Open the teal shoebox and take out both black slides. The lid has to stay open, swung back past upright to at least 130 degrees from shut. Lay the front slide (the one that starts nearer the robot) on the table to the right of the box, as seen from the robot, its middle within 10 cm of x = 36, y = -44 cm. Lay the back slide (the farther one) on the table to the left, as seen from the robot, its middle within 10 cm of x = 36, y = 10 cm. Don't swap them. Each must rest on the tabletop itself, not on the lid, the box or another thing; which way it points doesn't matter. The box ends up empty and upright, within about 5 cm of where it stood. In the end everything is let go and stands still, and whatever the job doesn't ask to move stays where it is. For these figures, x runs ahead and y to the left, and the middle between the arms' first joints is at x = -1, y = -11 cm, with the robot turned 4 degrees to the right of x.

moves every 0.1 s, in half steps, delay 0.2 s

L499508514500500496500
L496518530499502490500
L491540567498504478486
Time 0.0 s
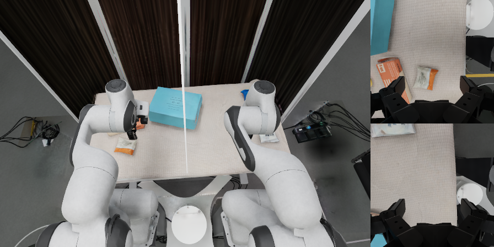C562 R559737365499600499498499400085e559652247 L435735368499600501501501400085e435651250

L488564599495508465486
L486584631491510457475
L484598651488512453487
L483604663486512453477
L483606667485512455488
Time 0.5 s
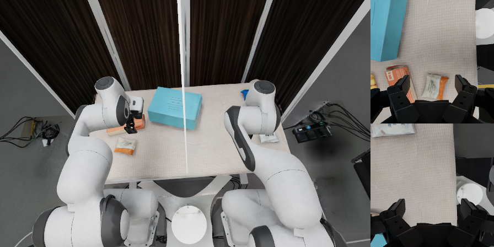C562 R559737365499600499498499400085e559652247 L433741379515599503499503400065e432647263

L481606669487512457478
L481602669489514457489
L481598665489516455478
L479596663492516453488
L475596663492514453478
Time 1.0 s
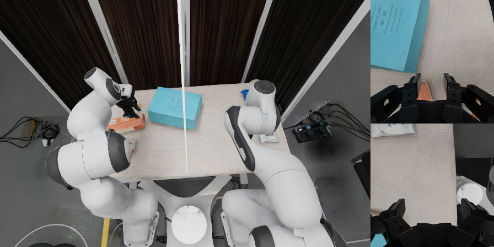C562 R559737365499600499498499400085e559652247 L430759408546589495492498400035e429649309

L473596662494514451489
L478598657494514451480
L482598651496514452490
L499602622496514454488
L511604595497512456500
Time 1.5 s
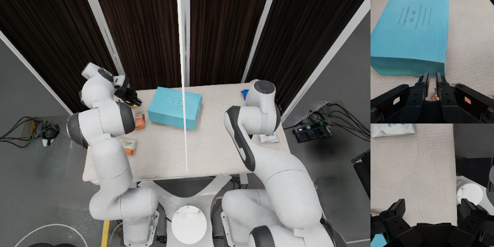C562 R559737365499600499498499400085e559652247 L426773431566574488486497401008e424668341

L525602560499510462500
L533598537501510464500
L532574523500508472500
L527550518502506476500
L515524515503504484499
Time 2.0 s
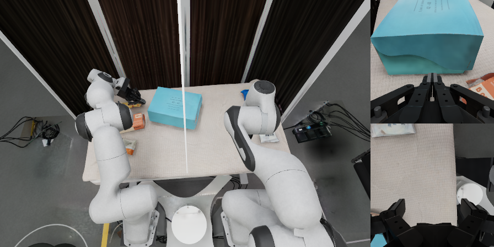C562 R559737365499600499498499400085e559652247 L429793444580557481480497402001e414696358

L505504514505502488499
L501494510505500490499
L499492508503500492499
L502494506503500492499
L502498504503500492499
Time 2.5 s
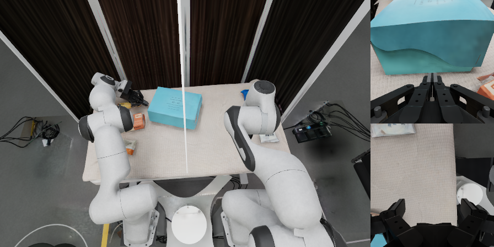C562 R559737365499600499498499400085e559652247 L431798445583553480478498403001e412705361

L502500504503500492499
L502504502
L502506502
L502504502
hold
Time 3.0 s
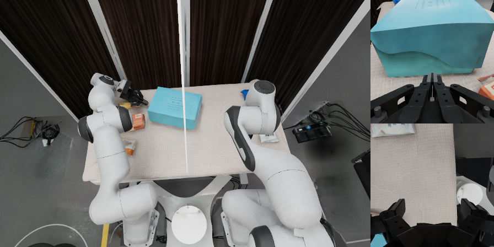C562 R559737365499600499498499400085e559652247 L431797445585550481478500403001e411706361

hold
hold
hold
hold
hold
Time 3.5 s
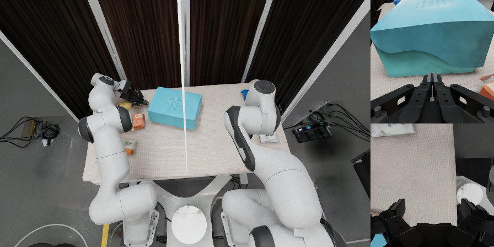C562 R559737365499600499498499400085e559652247 L432798446585549481477500403001e411707361

hold
L506504496
L514510497
L530520498
L542530499
L550536498
L554536496
L542528495
L529518494
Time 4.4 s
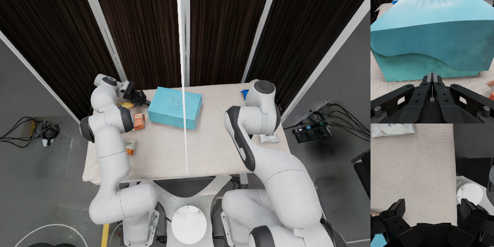C562 R559737365499600499498499400085e559652247 L436800446585549479476500403001e412708361

L512498495
L504482494
L501458492
L499436488
L500420480
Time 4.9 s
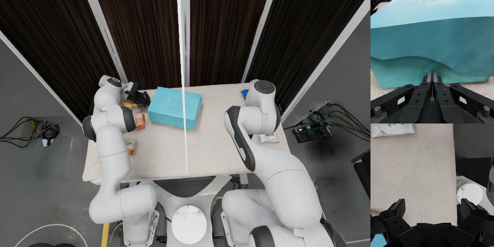C562 R559737365499600499498499400085e559652247 L441802446585549479476500403001e414707362

L500410472
L500408468
L503410466
L508414471496498504499
L514418475494498504499
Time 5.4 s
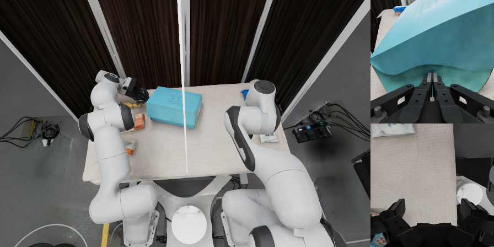C562 R559737365499600499498499400085e559652247 L441790446585549480476502403001e415698359

L519420483494498504499
L527424492494498504499
L530428504494498504499
L531430512494498506499
L525442514494498504499
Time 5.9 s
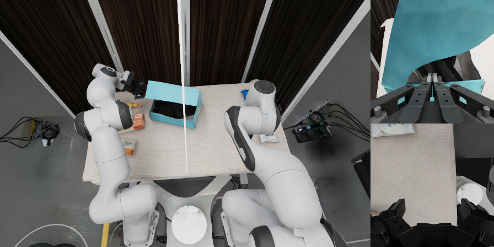C562 R559737365499600499498499400085e559652247 L443774446585549481477502403001e416690356

L519450518496498504499
L511470511496498504499
L506482504496498504499
L504492500496498504499
L504496496496498504499
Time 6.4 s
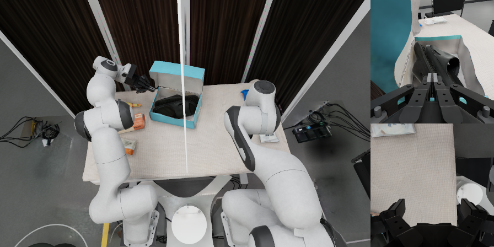C562 R559737365499600499498499400085e559652247 L446766449585549481476502403001e417688355

L504496496496498504499
L504496496496498504499
L504496496
L502496496
L500496496
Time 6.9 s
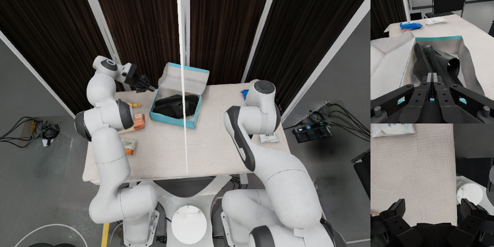C562 R559737365499600499498499400085e559652247 L446766449585549480477501403001e417688355

L498498496
L498500496
L498504496
L498506496
L498506496
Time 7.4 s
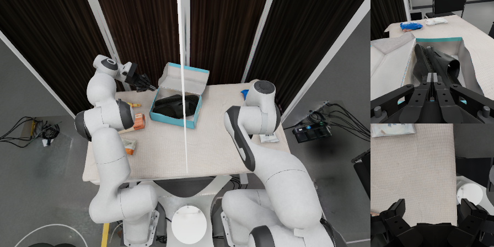C562 R559737365499600499498499400085e559652247 L447765449585549480477500403001e418687355

L496506498
L496504498
hold
hold
hold
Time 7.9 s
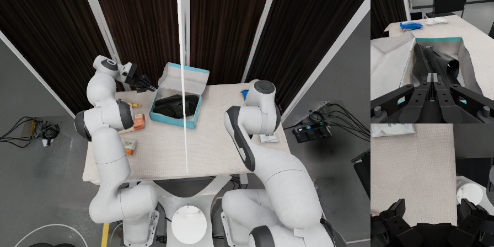C562 R559737365499600499498499400085e559652247 L447765449585549481478500402001e418687355

hold
hold
hold
hold
R485504509498496496500 L487498491500498500499
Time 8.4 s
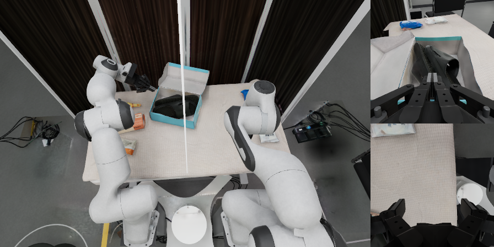C562 R559737365499600499499499400085e558651248 L446766448584550480478499403001e417685354

R471510518497492492500 L475496480500494502499
R433522539493484483494 L443486453500486504514
R401534559490478475494 L417478431500480506505
R376544577484474469489 L395466408502474506509
R365552588481470466494 L382460393502470506500
R362556598479470464490 L381458384501468508509
R362558602479470466495 L385460383501468508505
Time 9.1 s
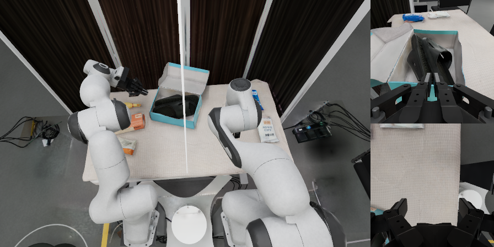C562 R546739371511599498510497401077e557649257 L434764441583554488487498401009e416677348

R364558602479470466491 L391462385501470508510
R362556598479472466495 L394464389501470508506
R362554598479472466490 L394466393501470508510
R360552597481472464494 L394468397501470508505
R358552597481472464490 L391468399501470508510
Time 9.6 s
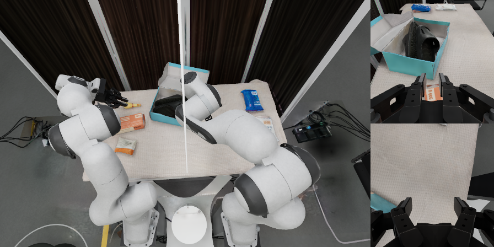C562 R519748387536593494531482407064e549646293 L407758418580560506510497401022e414660328

R356554597481474464495 L389466401501470510505
R354556597481474466491 L387466403501470510510
R354558597483474467495 L387464405501470510505
R354558597483474465490 L391464411501470510509
R356556595485474465495 L392466415501472510505
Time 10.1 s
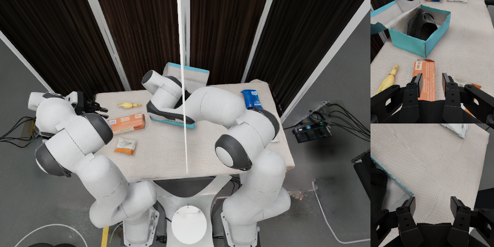C562 R496755401555583495543467416052e538658322 L387753400573565519527498404034e414652315

R394544574486482475495 L428474444500480506500
R404548569486484475500 L449480464500486504500
R421544566488484477500 L464486479500490504500
R437534557489486481500 L477492492498494502500
R454554545489484481495 L484494499
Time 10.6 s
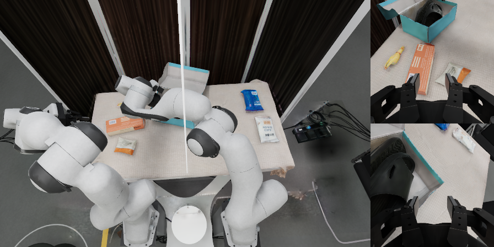C562 R474763414571570500548451427045e515687339 L370748385566568530541500409041e414649305

R473576532490484479495 L490494501
R498592524490482479495 L492494503
R513602517490482479500 L492492503
R517584511493486481500 L492492503
R515562513495488486500 L494492506
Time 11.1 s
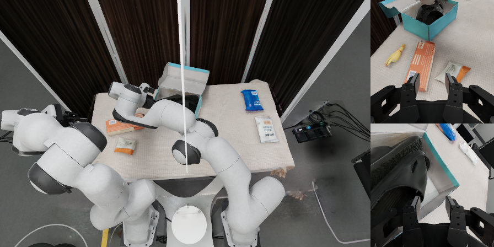C562 R468774419578562503549442434040e503708340 L369748384566569531542500409041e414649304

R507530513497490492500 L496494506
R499510512498492496500 L498494506
R495498512500494498500 L500496504
R495496510500494498500
R495498510500494498500
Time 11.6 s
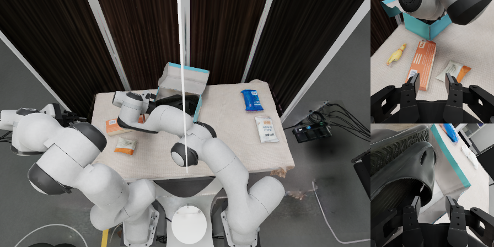C562 R471784419582557505547437438040e502715341 L368748384565569531543500410041e414649304

R497498508500494498500
R498500506
R498500504
hold
hold
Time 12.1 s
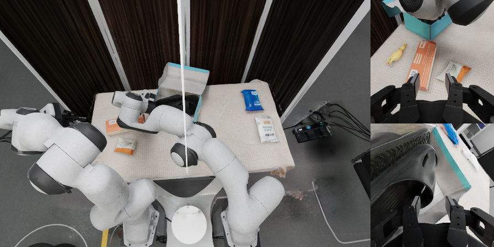C562 R471784420582557507548437439040e502715340 L368747385565569531543500410041e414649304

hold
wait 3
R506508502
R510512503
R520520504498502500500
R528524504
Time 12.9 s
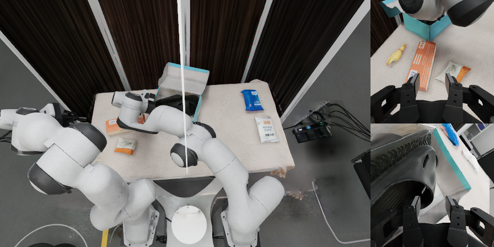C562 R471784421582557507549437439040e502715340 L368747384565569531543499410041e414649304

R536528503
R540528501
R540524497
R539516493
R531506488
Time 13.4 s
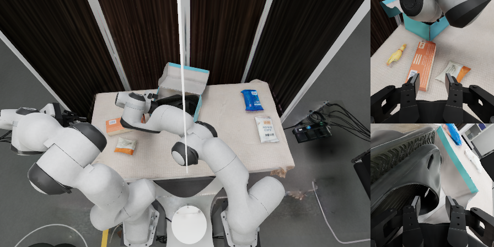C562 R475789423582557507549436440040e503715342 L368747384565569531543499410041e414649304

R527498486
R527498484
R529500484
R529500484
R529500486
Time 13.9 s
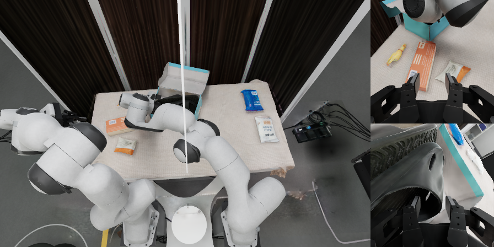C562 R478791423582556507549436441040e505713343 L368747384565569531543499410041e414649304

R529500486
R525498486
R521498486504504500500
R517496485504504500500
R515496485
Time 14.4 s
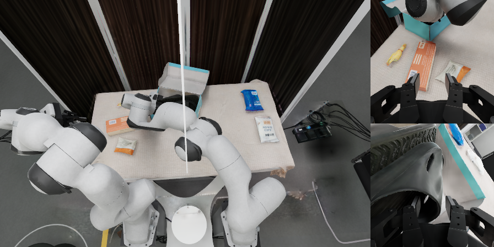C562 R480792424582556507549436441040e507710344 L368747384565569531543499410041e414649304

R513494485
R513494485
R513496485
R513502483
R510510481
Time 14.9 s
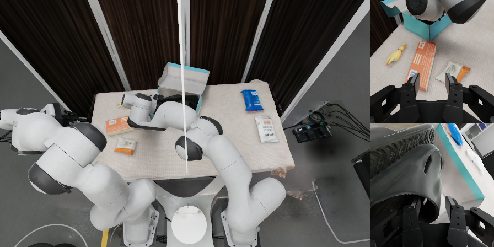C562 R481790424582557507548438438040e507708344 L368748384566569531543499410041e413649304

R506516480
R501518484
R499512490
R496506498
R496500502
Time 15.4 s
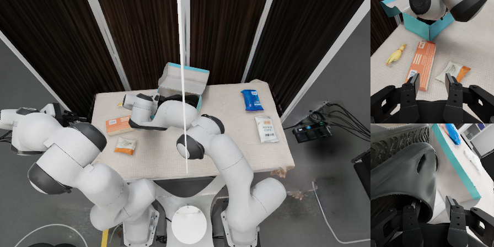C562 R483792421583556507548437439040e509705344 L368748384566569531543499410041e413649304

R496498504
R496498504
R496498504
R496500504
R498500504
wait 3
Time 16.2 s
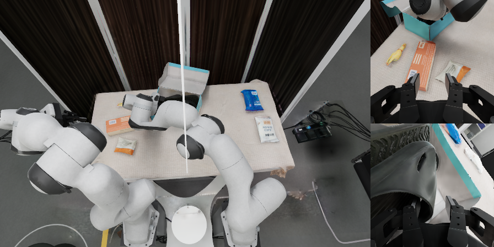C562 R482791422582557507548437439040e509705344 L368748384566569531543499410041e413649304

R500504500
R500504500
hold
hold
R500500500498500498460
R502498500498500498460
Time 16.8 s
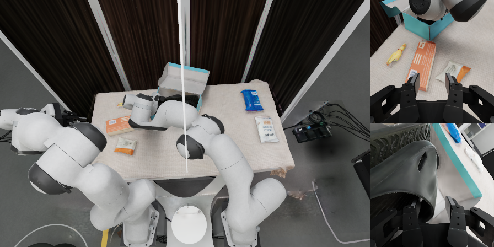C562 R482792422582557506548437439040e509706344 L368748384565569531543499410041e413649304

R500498500500500498460
R500498500500500500475
R498500500500500500489
R496502500500498500491
R496502500500498500491
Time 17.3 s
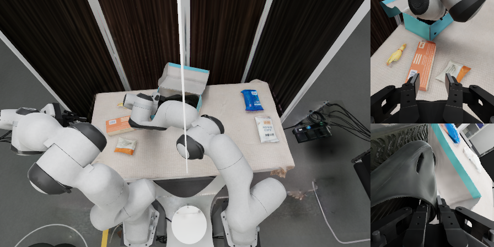C562 R483792422583556505547436439009e508706345 L368748384565569531543499410041e413649304

R496502500500498500491
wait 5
R500492502
R500484504
R500464506
R499446508
R502420506
R504396504
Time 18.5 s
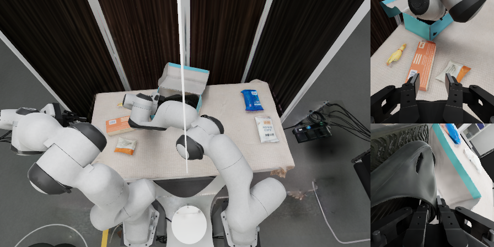C562 R482791422583556506548436440009e508706344 L368748384565569531543499410041e413649304

R506374500
R508362497
R509360493
R513364493
R517386493
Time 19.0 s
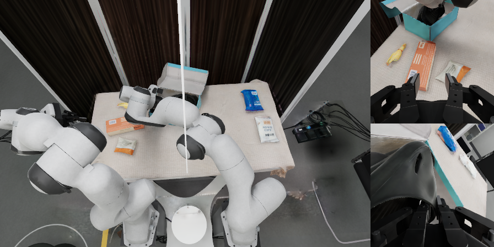C562 R481774424582557507549437441008e509700342 L368748384566569531543499410041e413649304

R519408493502504496492
R519440493502504496492
R519464491502504496492
R519478491502504494492
R519482491500504494492
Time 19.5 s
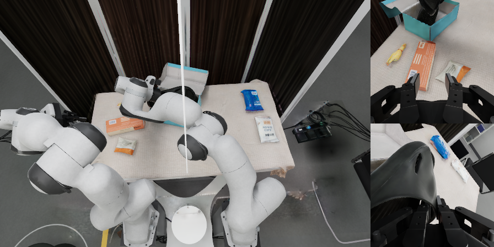C562 R480760424581558507550437441008e510694340 L368748384566569531543499410041e413649304

R519482491500504494492
R519482491500504494492
R517484493502504496492
R512486495
R508488497
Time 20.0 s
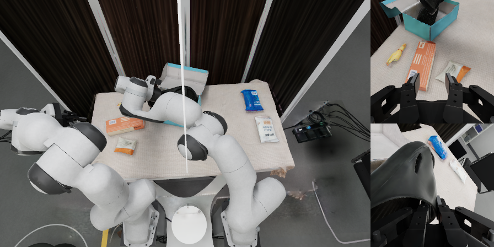C562 R482759424582557506548436440008e510693340 L368748384566569531543499410041e413649304

R506492496
R504498496
R502502496
R502504498
R500506500
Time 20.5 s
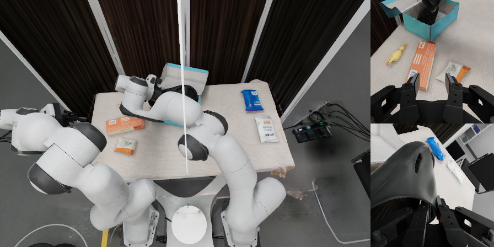C562 R482757423583556506548436440008e510692340 L368748384566569531543499410041e413649304

R500504502
R500504504
R498502504
R498502504
R498502504
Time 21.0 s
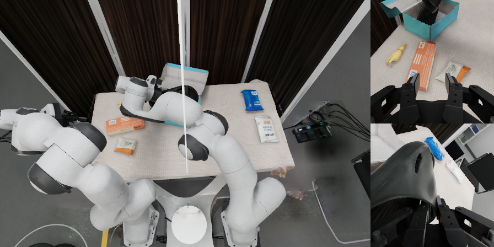C562 R483757423583556506547436439008e511691340 L368748384566569531543499410041e413649304

hold
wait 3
R515500491494496498492
R531500482488494495492
R575502462477484488492
R613500443467474483492
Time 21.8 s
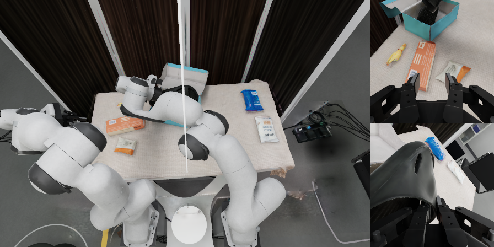C562 R484758423583556506547436439008e513688339 L368748384566569531543499410041e413649304

R644498427458468479492
R665492415454464476492
R674490409452460474492
R674488409454458474492
R671488411454456472492
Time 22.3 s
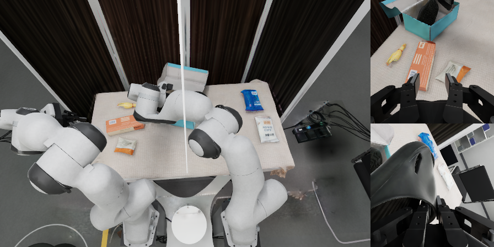C562 R505760412587549505547420463008e523674335 L368748384566569531543499410041e413649304

R669488417454454472492
R667488421454454472492
R663488422454454474492
R660488426454454474492
R656488428454456474492
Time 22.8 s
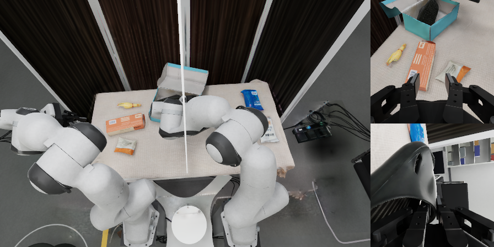C562 R535761396592538511538408498008e536658322 L368748384566569531543499410041e413649304

R637508438460460479492
R620528449467466481492
R591562465477474486492
R570590477485482491492
R547604492490486493492
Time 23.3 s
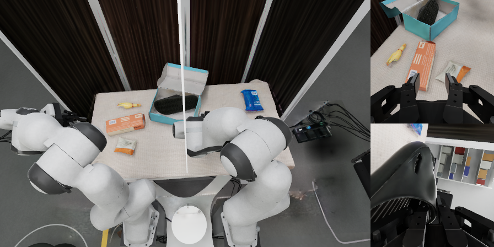C562 R559765383593532520527406523008e544650312 L368748384566569531543499410041e413649304

R534614503494490494492
R519610514496492494492
R509604519496494496492
R500584526498494496492
R495568534498494496492
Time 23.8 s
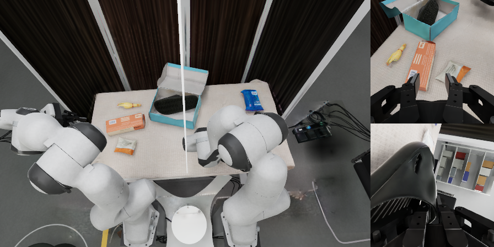C562 R569781377592531523524407529008e543654319 L368748384566569531543499410041e413649304

R493548538500494496492
R493534538500494496492
R493522536500494496492
R493514536500494496492
R495508534500494496492
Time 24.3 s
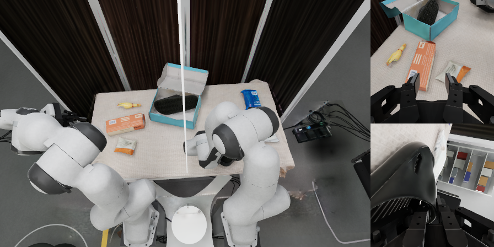C562 R569791376592531523523408530008e541660329 L368748384566569531543499410041e413649304

R495508534500494496492
R496508532500494496492
R496508532500494496492
R496508526
R499506518
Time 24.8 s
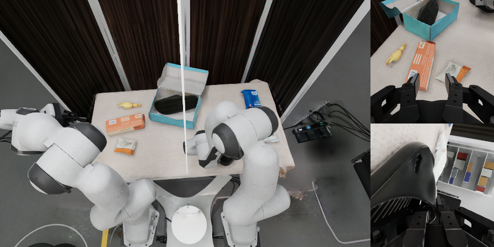C562 R569792378592531524523407530008e541661330 L368748384566569531543499410041e413649304

R499504510
R498502504
hold
hold
hold
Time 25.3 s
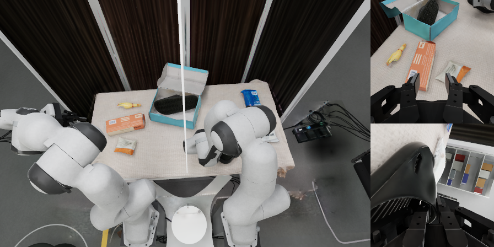C562 R569793381592529525521407530008e540662332 L368748384566569531543499410041e413649304

hold
hold
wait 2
R500500498500500500527
R500500498500500500527
R500500498500500500527
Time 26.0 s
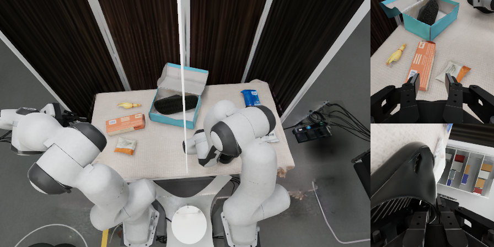C562 R568793381592529525521407530008e540662332 L368748384566569531543499410041e413649304

R502498498500500502518
R502498498500500502506
R504500498
R504498498
R504500498
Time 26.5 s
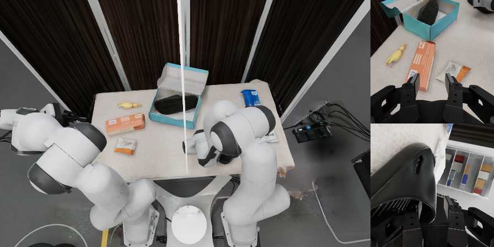C562 R568793381592529525521407530036e540662332 L368748384566569531543499410041e413649304

R502498498
hold
R502498498
R502496498
R502496498497500514500
R502496498492500527500
R496490496494500524500
R492480495497500516500
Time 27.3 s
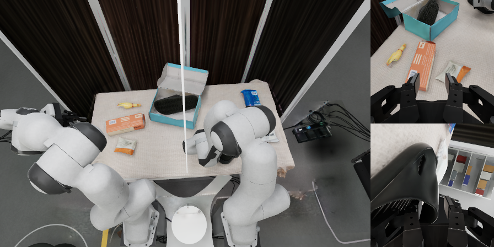C562 R568794381591533525524408531036e540662331 L368748384566569531543499410041e413649304

R477472488499500508500
R459474483
R444470476498502506500
R434464471497504508500
R440462473497504508500
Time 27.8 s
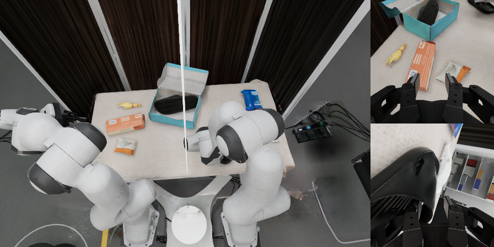C562 R565792381587542525532411534036e544657325 L368748384566569531543499410041e413649304

R450462476498504506500
R467472479
R483482483
R491490483
R495496482
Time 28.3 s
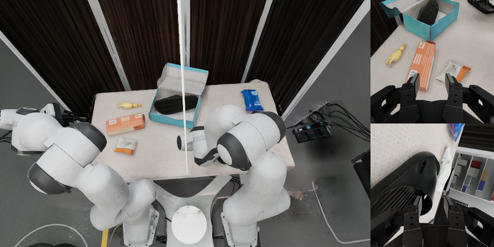C562 R556787379585545525536413534036e543654319 L368748384566569531543499410041e413649304

R495496482
R495496484
R493496487
R494494494
R496492498
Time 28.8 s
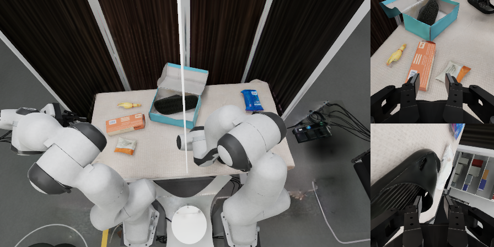C562 R556787378586546524537414535036e543653319 L368748384566569531543499410041e413649304

R498494500
hold
hold
hold
hold
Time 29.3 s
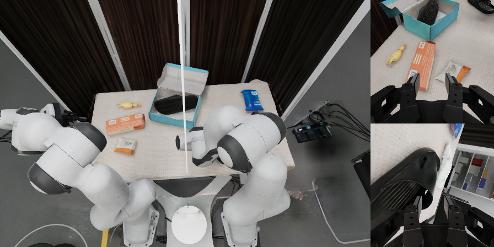C562 R555786377586546523537414534036e543653317 L368748384566569531543499410041e414649304

hold
R502492502500500506500 L513504511500500502500
R504480502497500510500 L527506520498502504500
R510454505494500524500 L559512545493504508508
R515430507491500535500 L585520565489506513508
R527408510491500543500 L612526581485506515513
R539392511492498548500 L628526584483508517506
R559398513494498546521 L632524580481508519511
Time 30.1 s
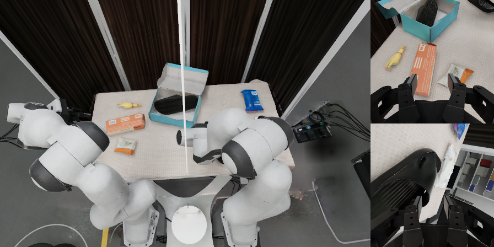C562 R555781378581555520545419538036e546649309 L375749391565571527540499408049e415649306

R573410512497498542521 L627524574481506519505
R585430513497498536540 L619524571480506521510
R589446513496500532530 L613528569480508523505
R573466512496500526528 L607530569480510523511
R555478510496500520521 L604530576480510525505
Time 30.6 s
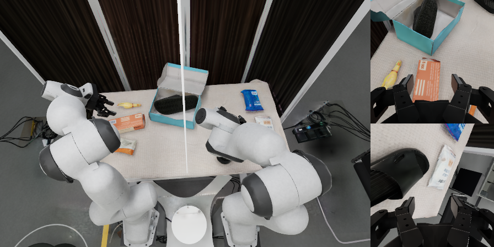C562 R565762382565574517563435542060e557644282 L401753410561578516534493406062e421649311

R530494506499500512509 L602530584480510525510
R514502503499500508500 L601530590480510525505
R504508502 L601532592480510525511
R504508502 L599532596480510525506
R504508502 L595536594482510525509
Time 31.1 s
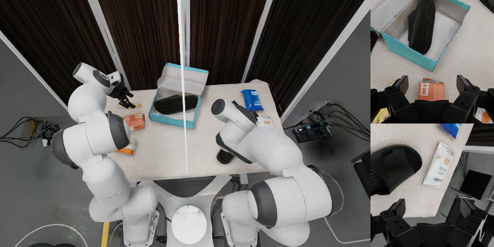C562 R574758383558580515569442544085e560644275 L425758424554584503528486405075e426652320

R506506500 L593540590484508523500
R506506500 L585552573486508521500
R506506500 L576562558486506519500
R504504500 L565568545487506517500
L559568541489506517500
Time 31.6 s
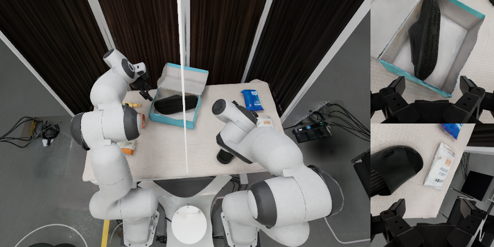C562 R574758383556581515570443544085e560644275 L448767439545589491522479405084e432662336

L544554533493504515500
L532538529495502514500
L512516521497500512500
L497498518499498510500
L489488513501498510500
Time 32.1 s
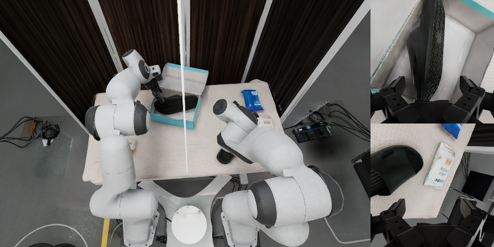C562 R574759383556581515570443543085e560644275 L459779443541590484520474405084e436670345

L487484509501498508500
L488486505501498508500
L488488503501498508500
L490488503500498506500
L494490502
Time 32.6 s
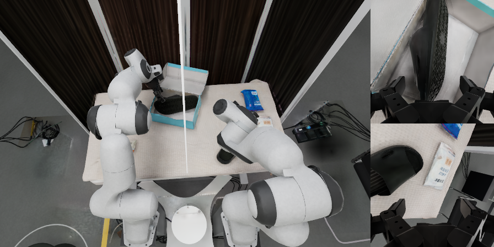C562 R574759383556581515570443543085e560644275 L458779445538591484521475406084e437672346

L498490500
L498494496
L500496494
L500496494
L500496494
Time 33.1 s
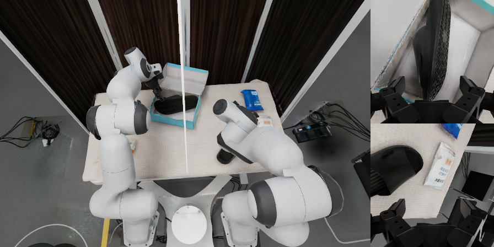C562 R574759383556581515570443543085e560644275 L458778446537592484522475406084e436672346

L500498494
L500498494
L501500492
L501500492
L500500494
L500500496
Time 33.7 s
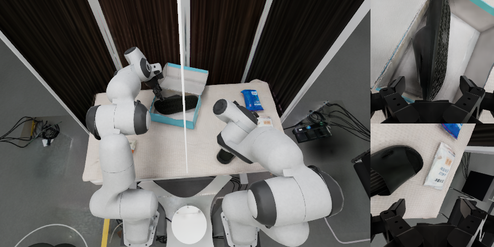C562 R574759383556581515570443543085e560644275 L458778446537592484522475406084e436671346

hold
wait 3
L502512500
L506522500
L512544501498502498500
L516560503496502498500
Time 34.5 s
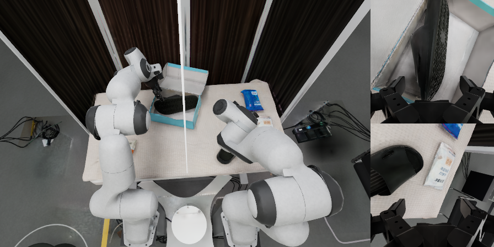C562 R574759383556581515570443544085e560644275 L458778445537591484522474406084e436671346

L522574506
L523580510
L519570514
L519560514
L517550513
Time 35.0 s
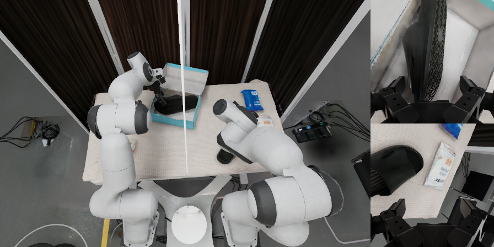C562 R574759383556581515570443544085e560644275 L460785442537591480521471407084e436673348

L517544515
L515540515506500498500
L515538515506500496500
L513538515
L515540513
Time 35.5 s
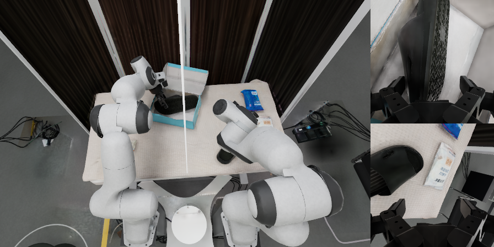C562 R574759383556581515570443544085e560644275 L462791441537591480521471407084e437675349

L515540513
L515538513
L513534515
L513528517
L511524519
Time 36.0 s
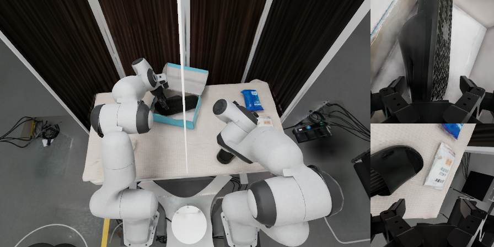C562 R574759383556581515570443544085e560644275 L463794440537591480521471407084e437676350

L509522519504500496500
L508520521504500496500
L509520519
L507514517
L503508514
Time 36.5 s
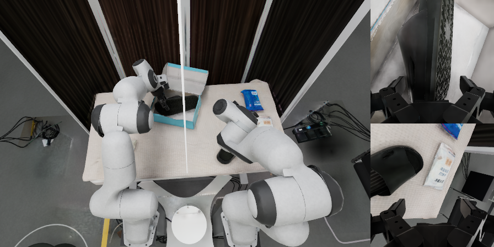C562 R574759383556581515570443544085e560644275 L464796440537591481521472406084e438677350

L499500512
L497496508
L498494502
L498496496
L500498494
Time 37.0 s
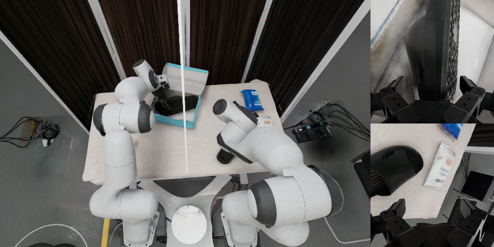C562 R574759383556581515570443544085e560644275 L465798443538591482521473406084e438679352

L501498492
L501498492
L500498494
L498498496
L498498496
hold
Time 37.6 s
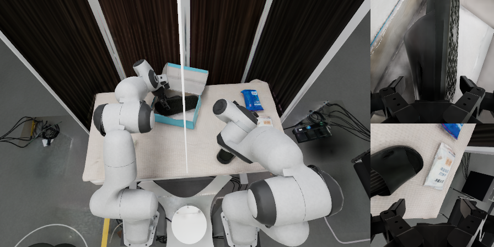C562 R574759383556581515570443544085e560644275 L465798443538591482520473406084e438679352

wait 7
L500498498500500500460
L500500498500500500460
L500500498500500500460
L500500498500500500460
L500500498500500500460
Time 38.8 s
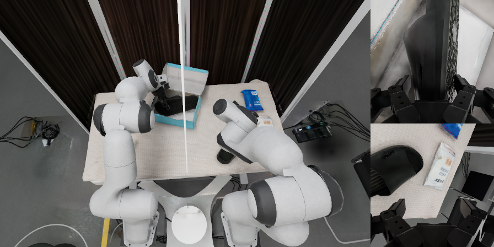C562 R574759383556581515570443544085e560644275 L465797443538591482520473406055e438679352

L500502498500500500460
L500502498500500500460
L500502498500500500460
hold
hold
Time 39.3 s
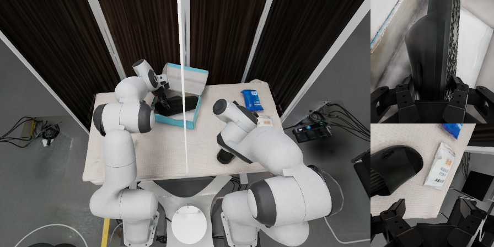C562 R574759383556581515570443544085e560644275 L465797443538591482520472406054e438678351

L500490498
L500476498
L500448498
L500422498
L500386500
L498358498
L498342498
L496338498
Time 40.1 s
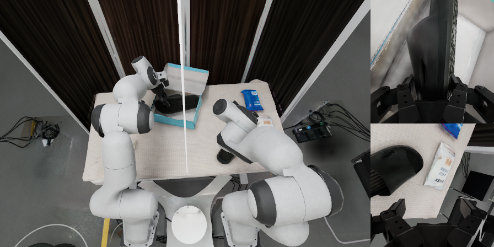C562 R574759383556581515570443543085e560644275 L465786443539590482519473406051e438674348

L494360500500498506490
L490384501497498508490
L486430505497498508490
L483466507497498510490
L483490509497496510490
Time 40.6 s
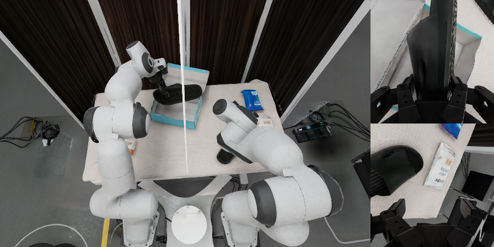C562 R574759383556581515570443543085e560644275 L467763441541589483518473405051e437665340

L483498509495496510490
L483498509495496510490
L483498509497498510490
L487496511498498506490
L493496511
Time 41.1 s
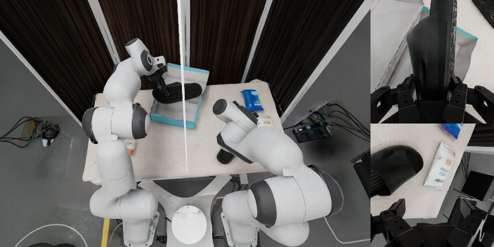C562 R574759383556581515570443544085e560644275 L466760441540590482519473406051e437664339

L497498510
L499502510
L504506506
L504506504
L504504500
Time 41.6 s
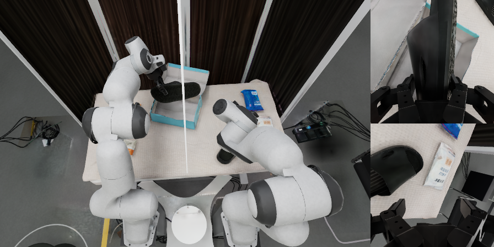C562 R574759383556581515570443544085e560644275 L464759442538591482521473406051e437665340

L504500498
L504496498
L502496498
L500496498
hold
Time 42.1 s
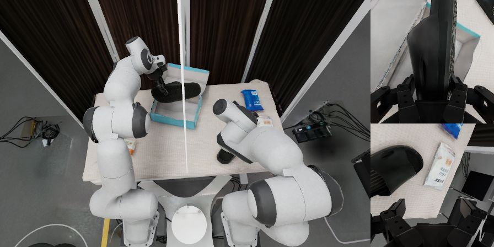C562 R574759383556581515570443544085e560644275 L465760443538591482520472406051e437665340

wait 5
L495498482506506500490
L489500465512512499490
L474502424526528496490
L459502384540542495490
L448502347551550492490
L444498321555554490490
L445496309557554488490
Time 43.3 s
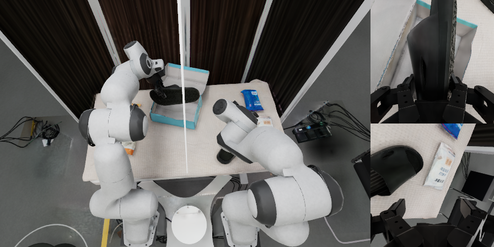C562 R574759383556581515570443544085e560644275 L461762435537592488503486401051e436659330

L445496305559554489490
L447498309561554489490
L448498315561554489490
L451514334555546490490
L453528352549540490490
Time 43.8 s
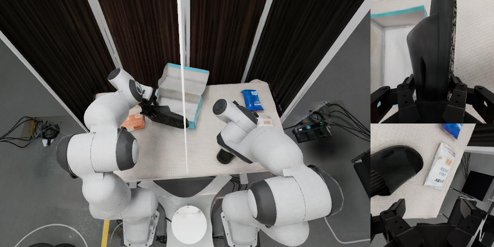C562 R574759383556581515570443544085e560644275 L452763407542591502469516406051e434646304

L465558385537526493490
L475586414527516494490
L484600443516506495490
L491608461510502497490
L495602482506500498490
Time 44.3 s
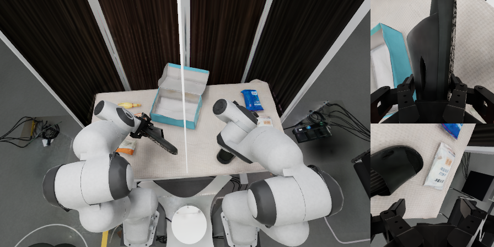C562 R574759383556581515570443544085e560644275 L444773382548587514451539422051e433644287

L494596496
L494582504
L491570507
L491550513
L489536515
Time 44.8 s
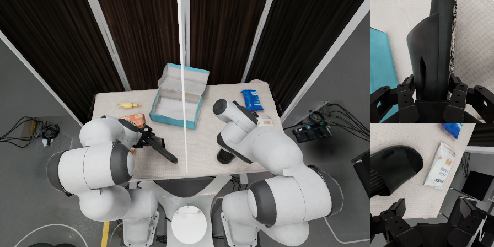C562 R574759383556581515570443544085e560644275 L444787378549586514450541423051e433644296

L489524515
L491518513
L491514511
L491514509
L491514509
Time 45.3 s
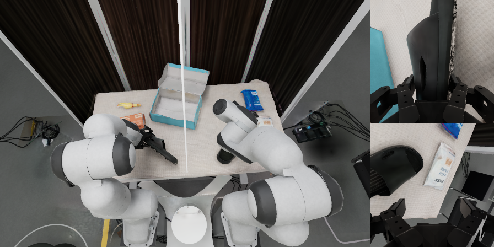C562 R574759383556581515570443544085e560644275 L444790378550586514450541423051e433645302

L491514509
L491514507
L494512506
L498508504
hold
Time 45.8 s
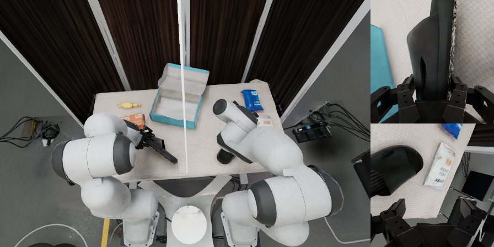C562 R574759383556581515570443544085e560644275 L443791379549586516451542424051e433646303

hold
hold
hold
L498498498500500502534
L498498498500500502534
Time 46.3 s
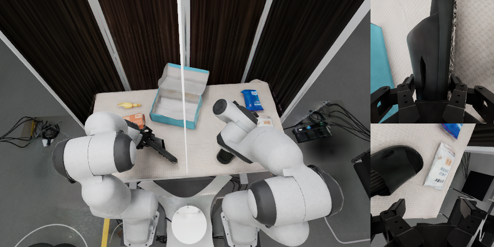C562 R574759383556581515570443544085e560644275 L443792380549586516451542423051e433646304

L498496498500500500534
L498496496500500500527
L494486494500500500515
L489478493
L477456488
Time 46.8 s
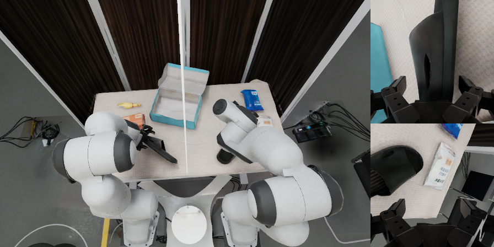C562 R574759383556581515570443544085e560644275 L443792380548586516451542423083e433646304

L467434485
L463408481
L464388477
L474370472
L481362466
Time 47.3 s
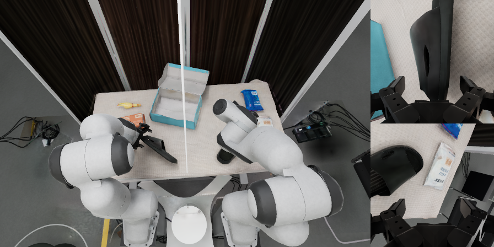C562 R574759383556581515570443544085e560644275 L438787381547587515449541424085e432645299

L491378463
L495400460
L497438460
L497468460
L497488460494500504500
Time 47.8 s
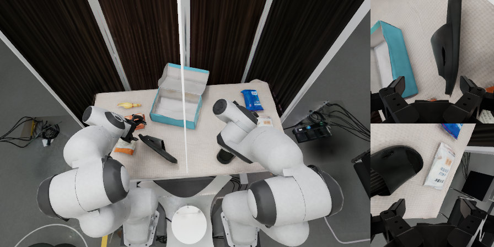C562 R574759383556581515570443544085e560644275 L435767382550585518451544425085e431644281

L497496462492500503500
L497496464492500503500
L496490472
L497488482
L501488490
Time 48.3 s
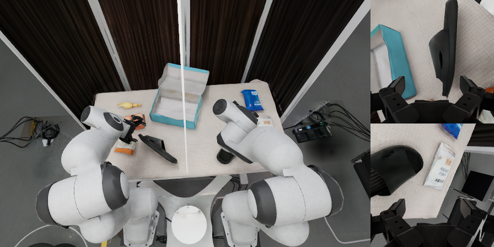C562 R574759383556581515570443544085e560644275 L435766379549586516451542424085e432644276

L502492496
hold
hold
L500504504
L498504504
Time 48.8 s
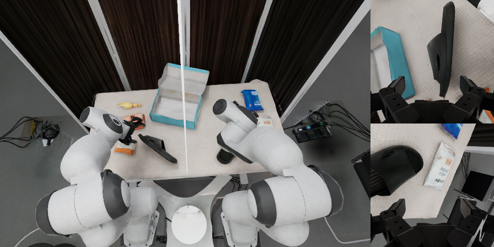C562 R574759383556581515570443544085e560644275 L435764376549586516451542424085e433645272

L498504504
L498504504
L498504504
L498504504
L498504504
L498504504
L498504504
L498504504
L498504504
L498504504
L498502506
L498500506
L500500504
hold
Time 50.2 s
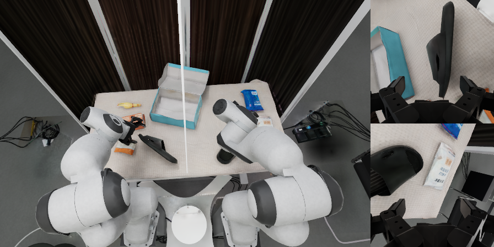C562 R574759383556581515570443544085e560644275 L435764377549586515451541423085e433644272

hold
hold
hold
hold
hold
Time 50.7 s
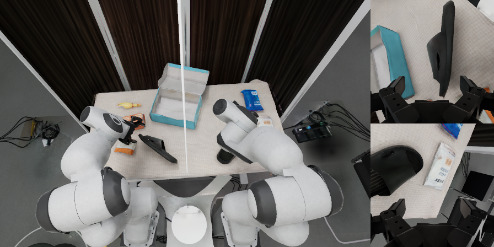C562 R574759383556581515570443544085e560644275 L434764377548586515451541423085e432644273

done
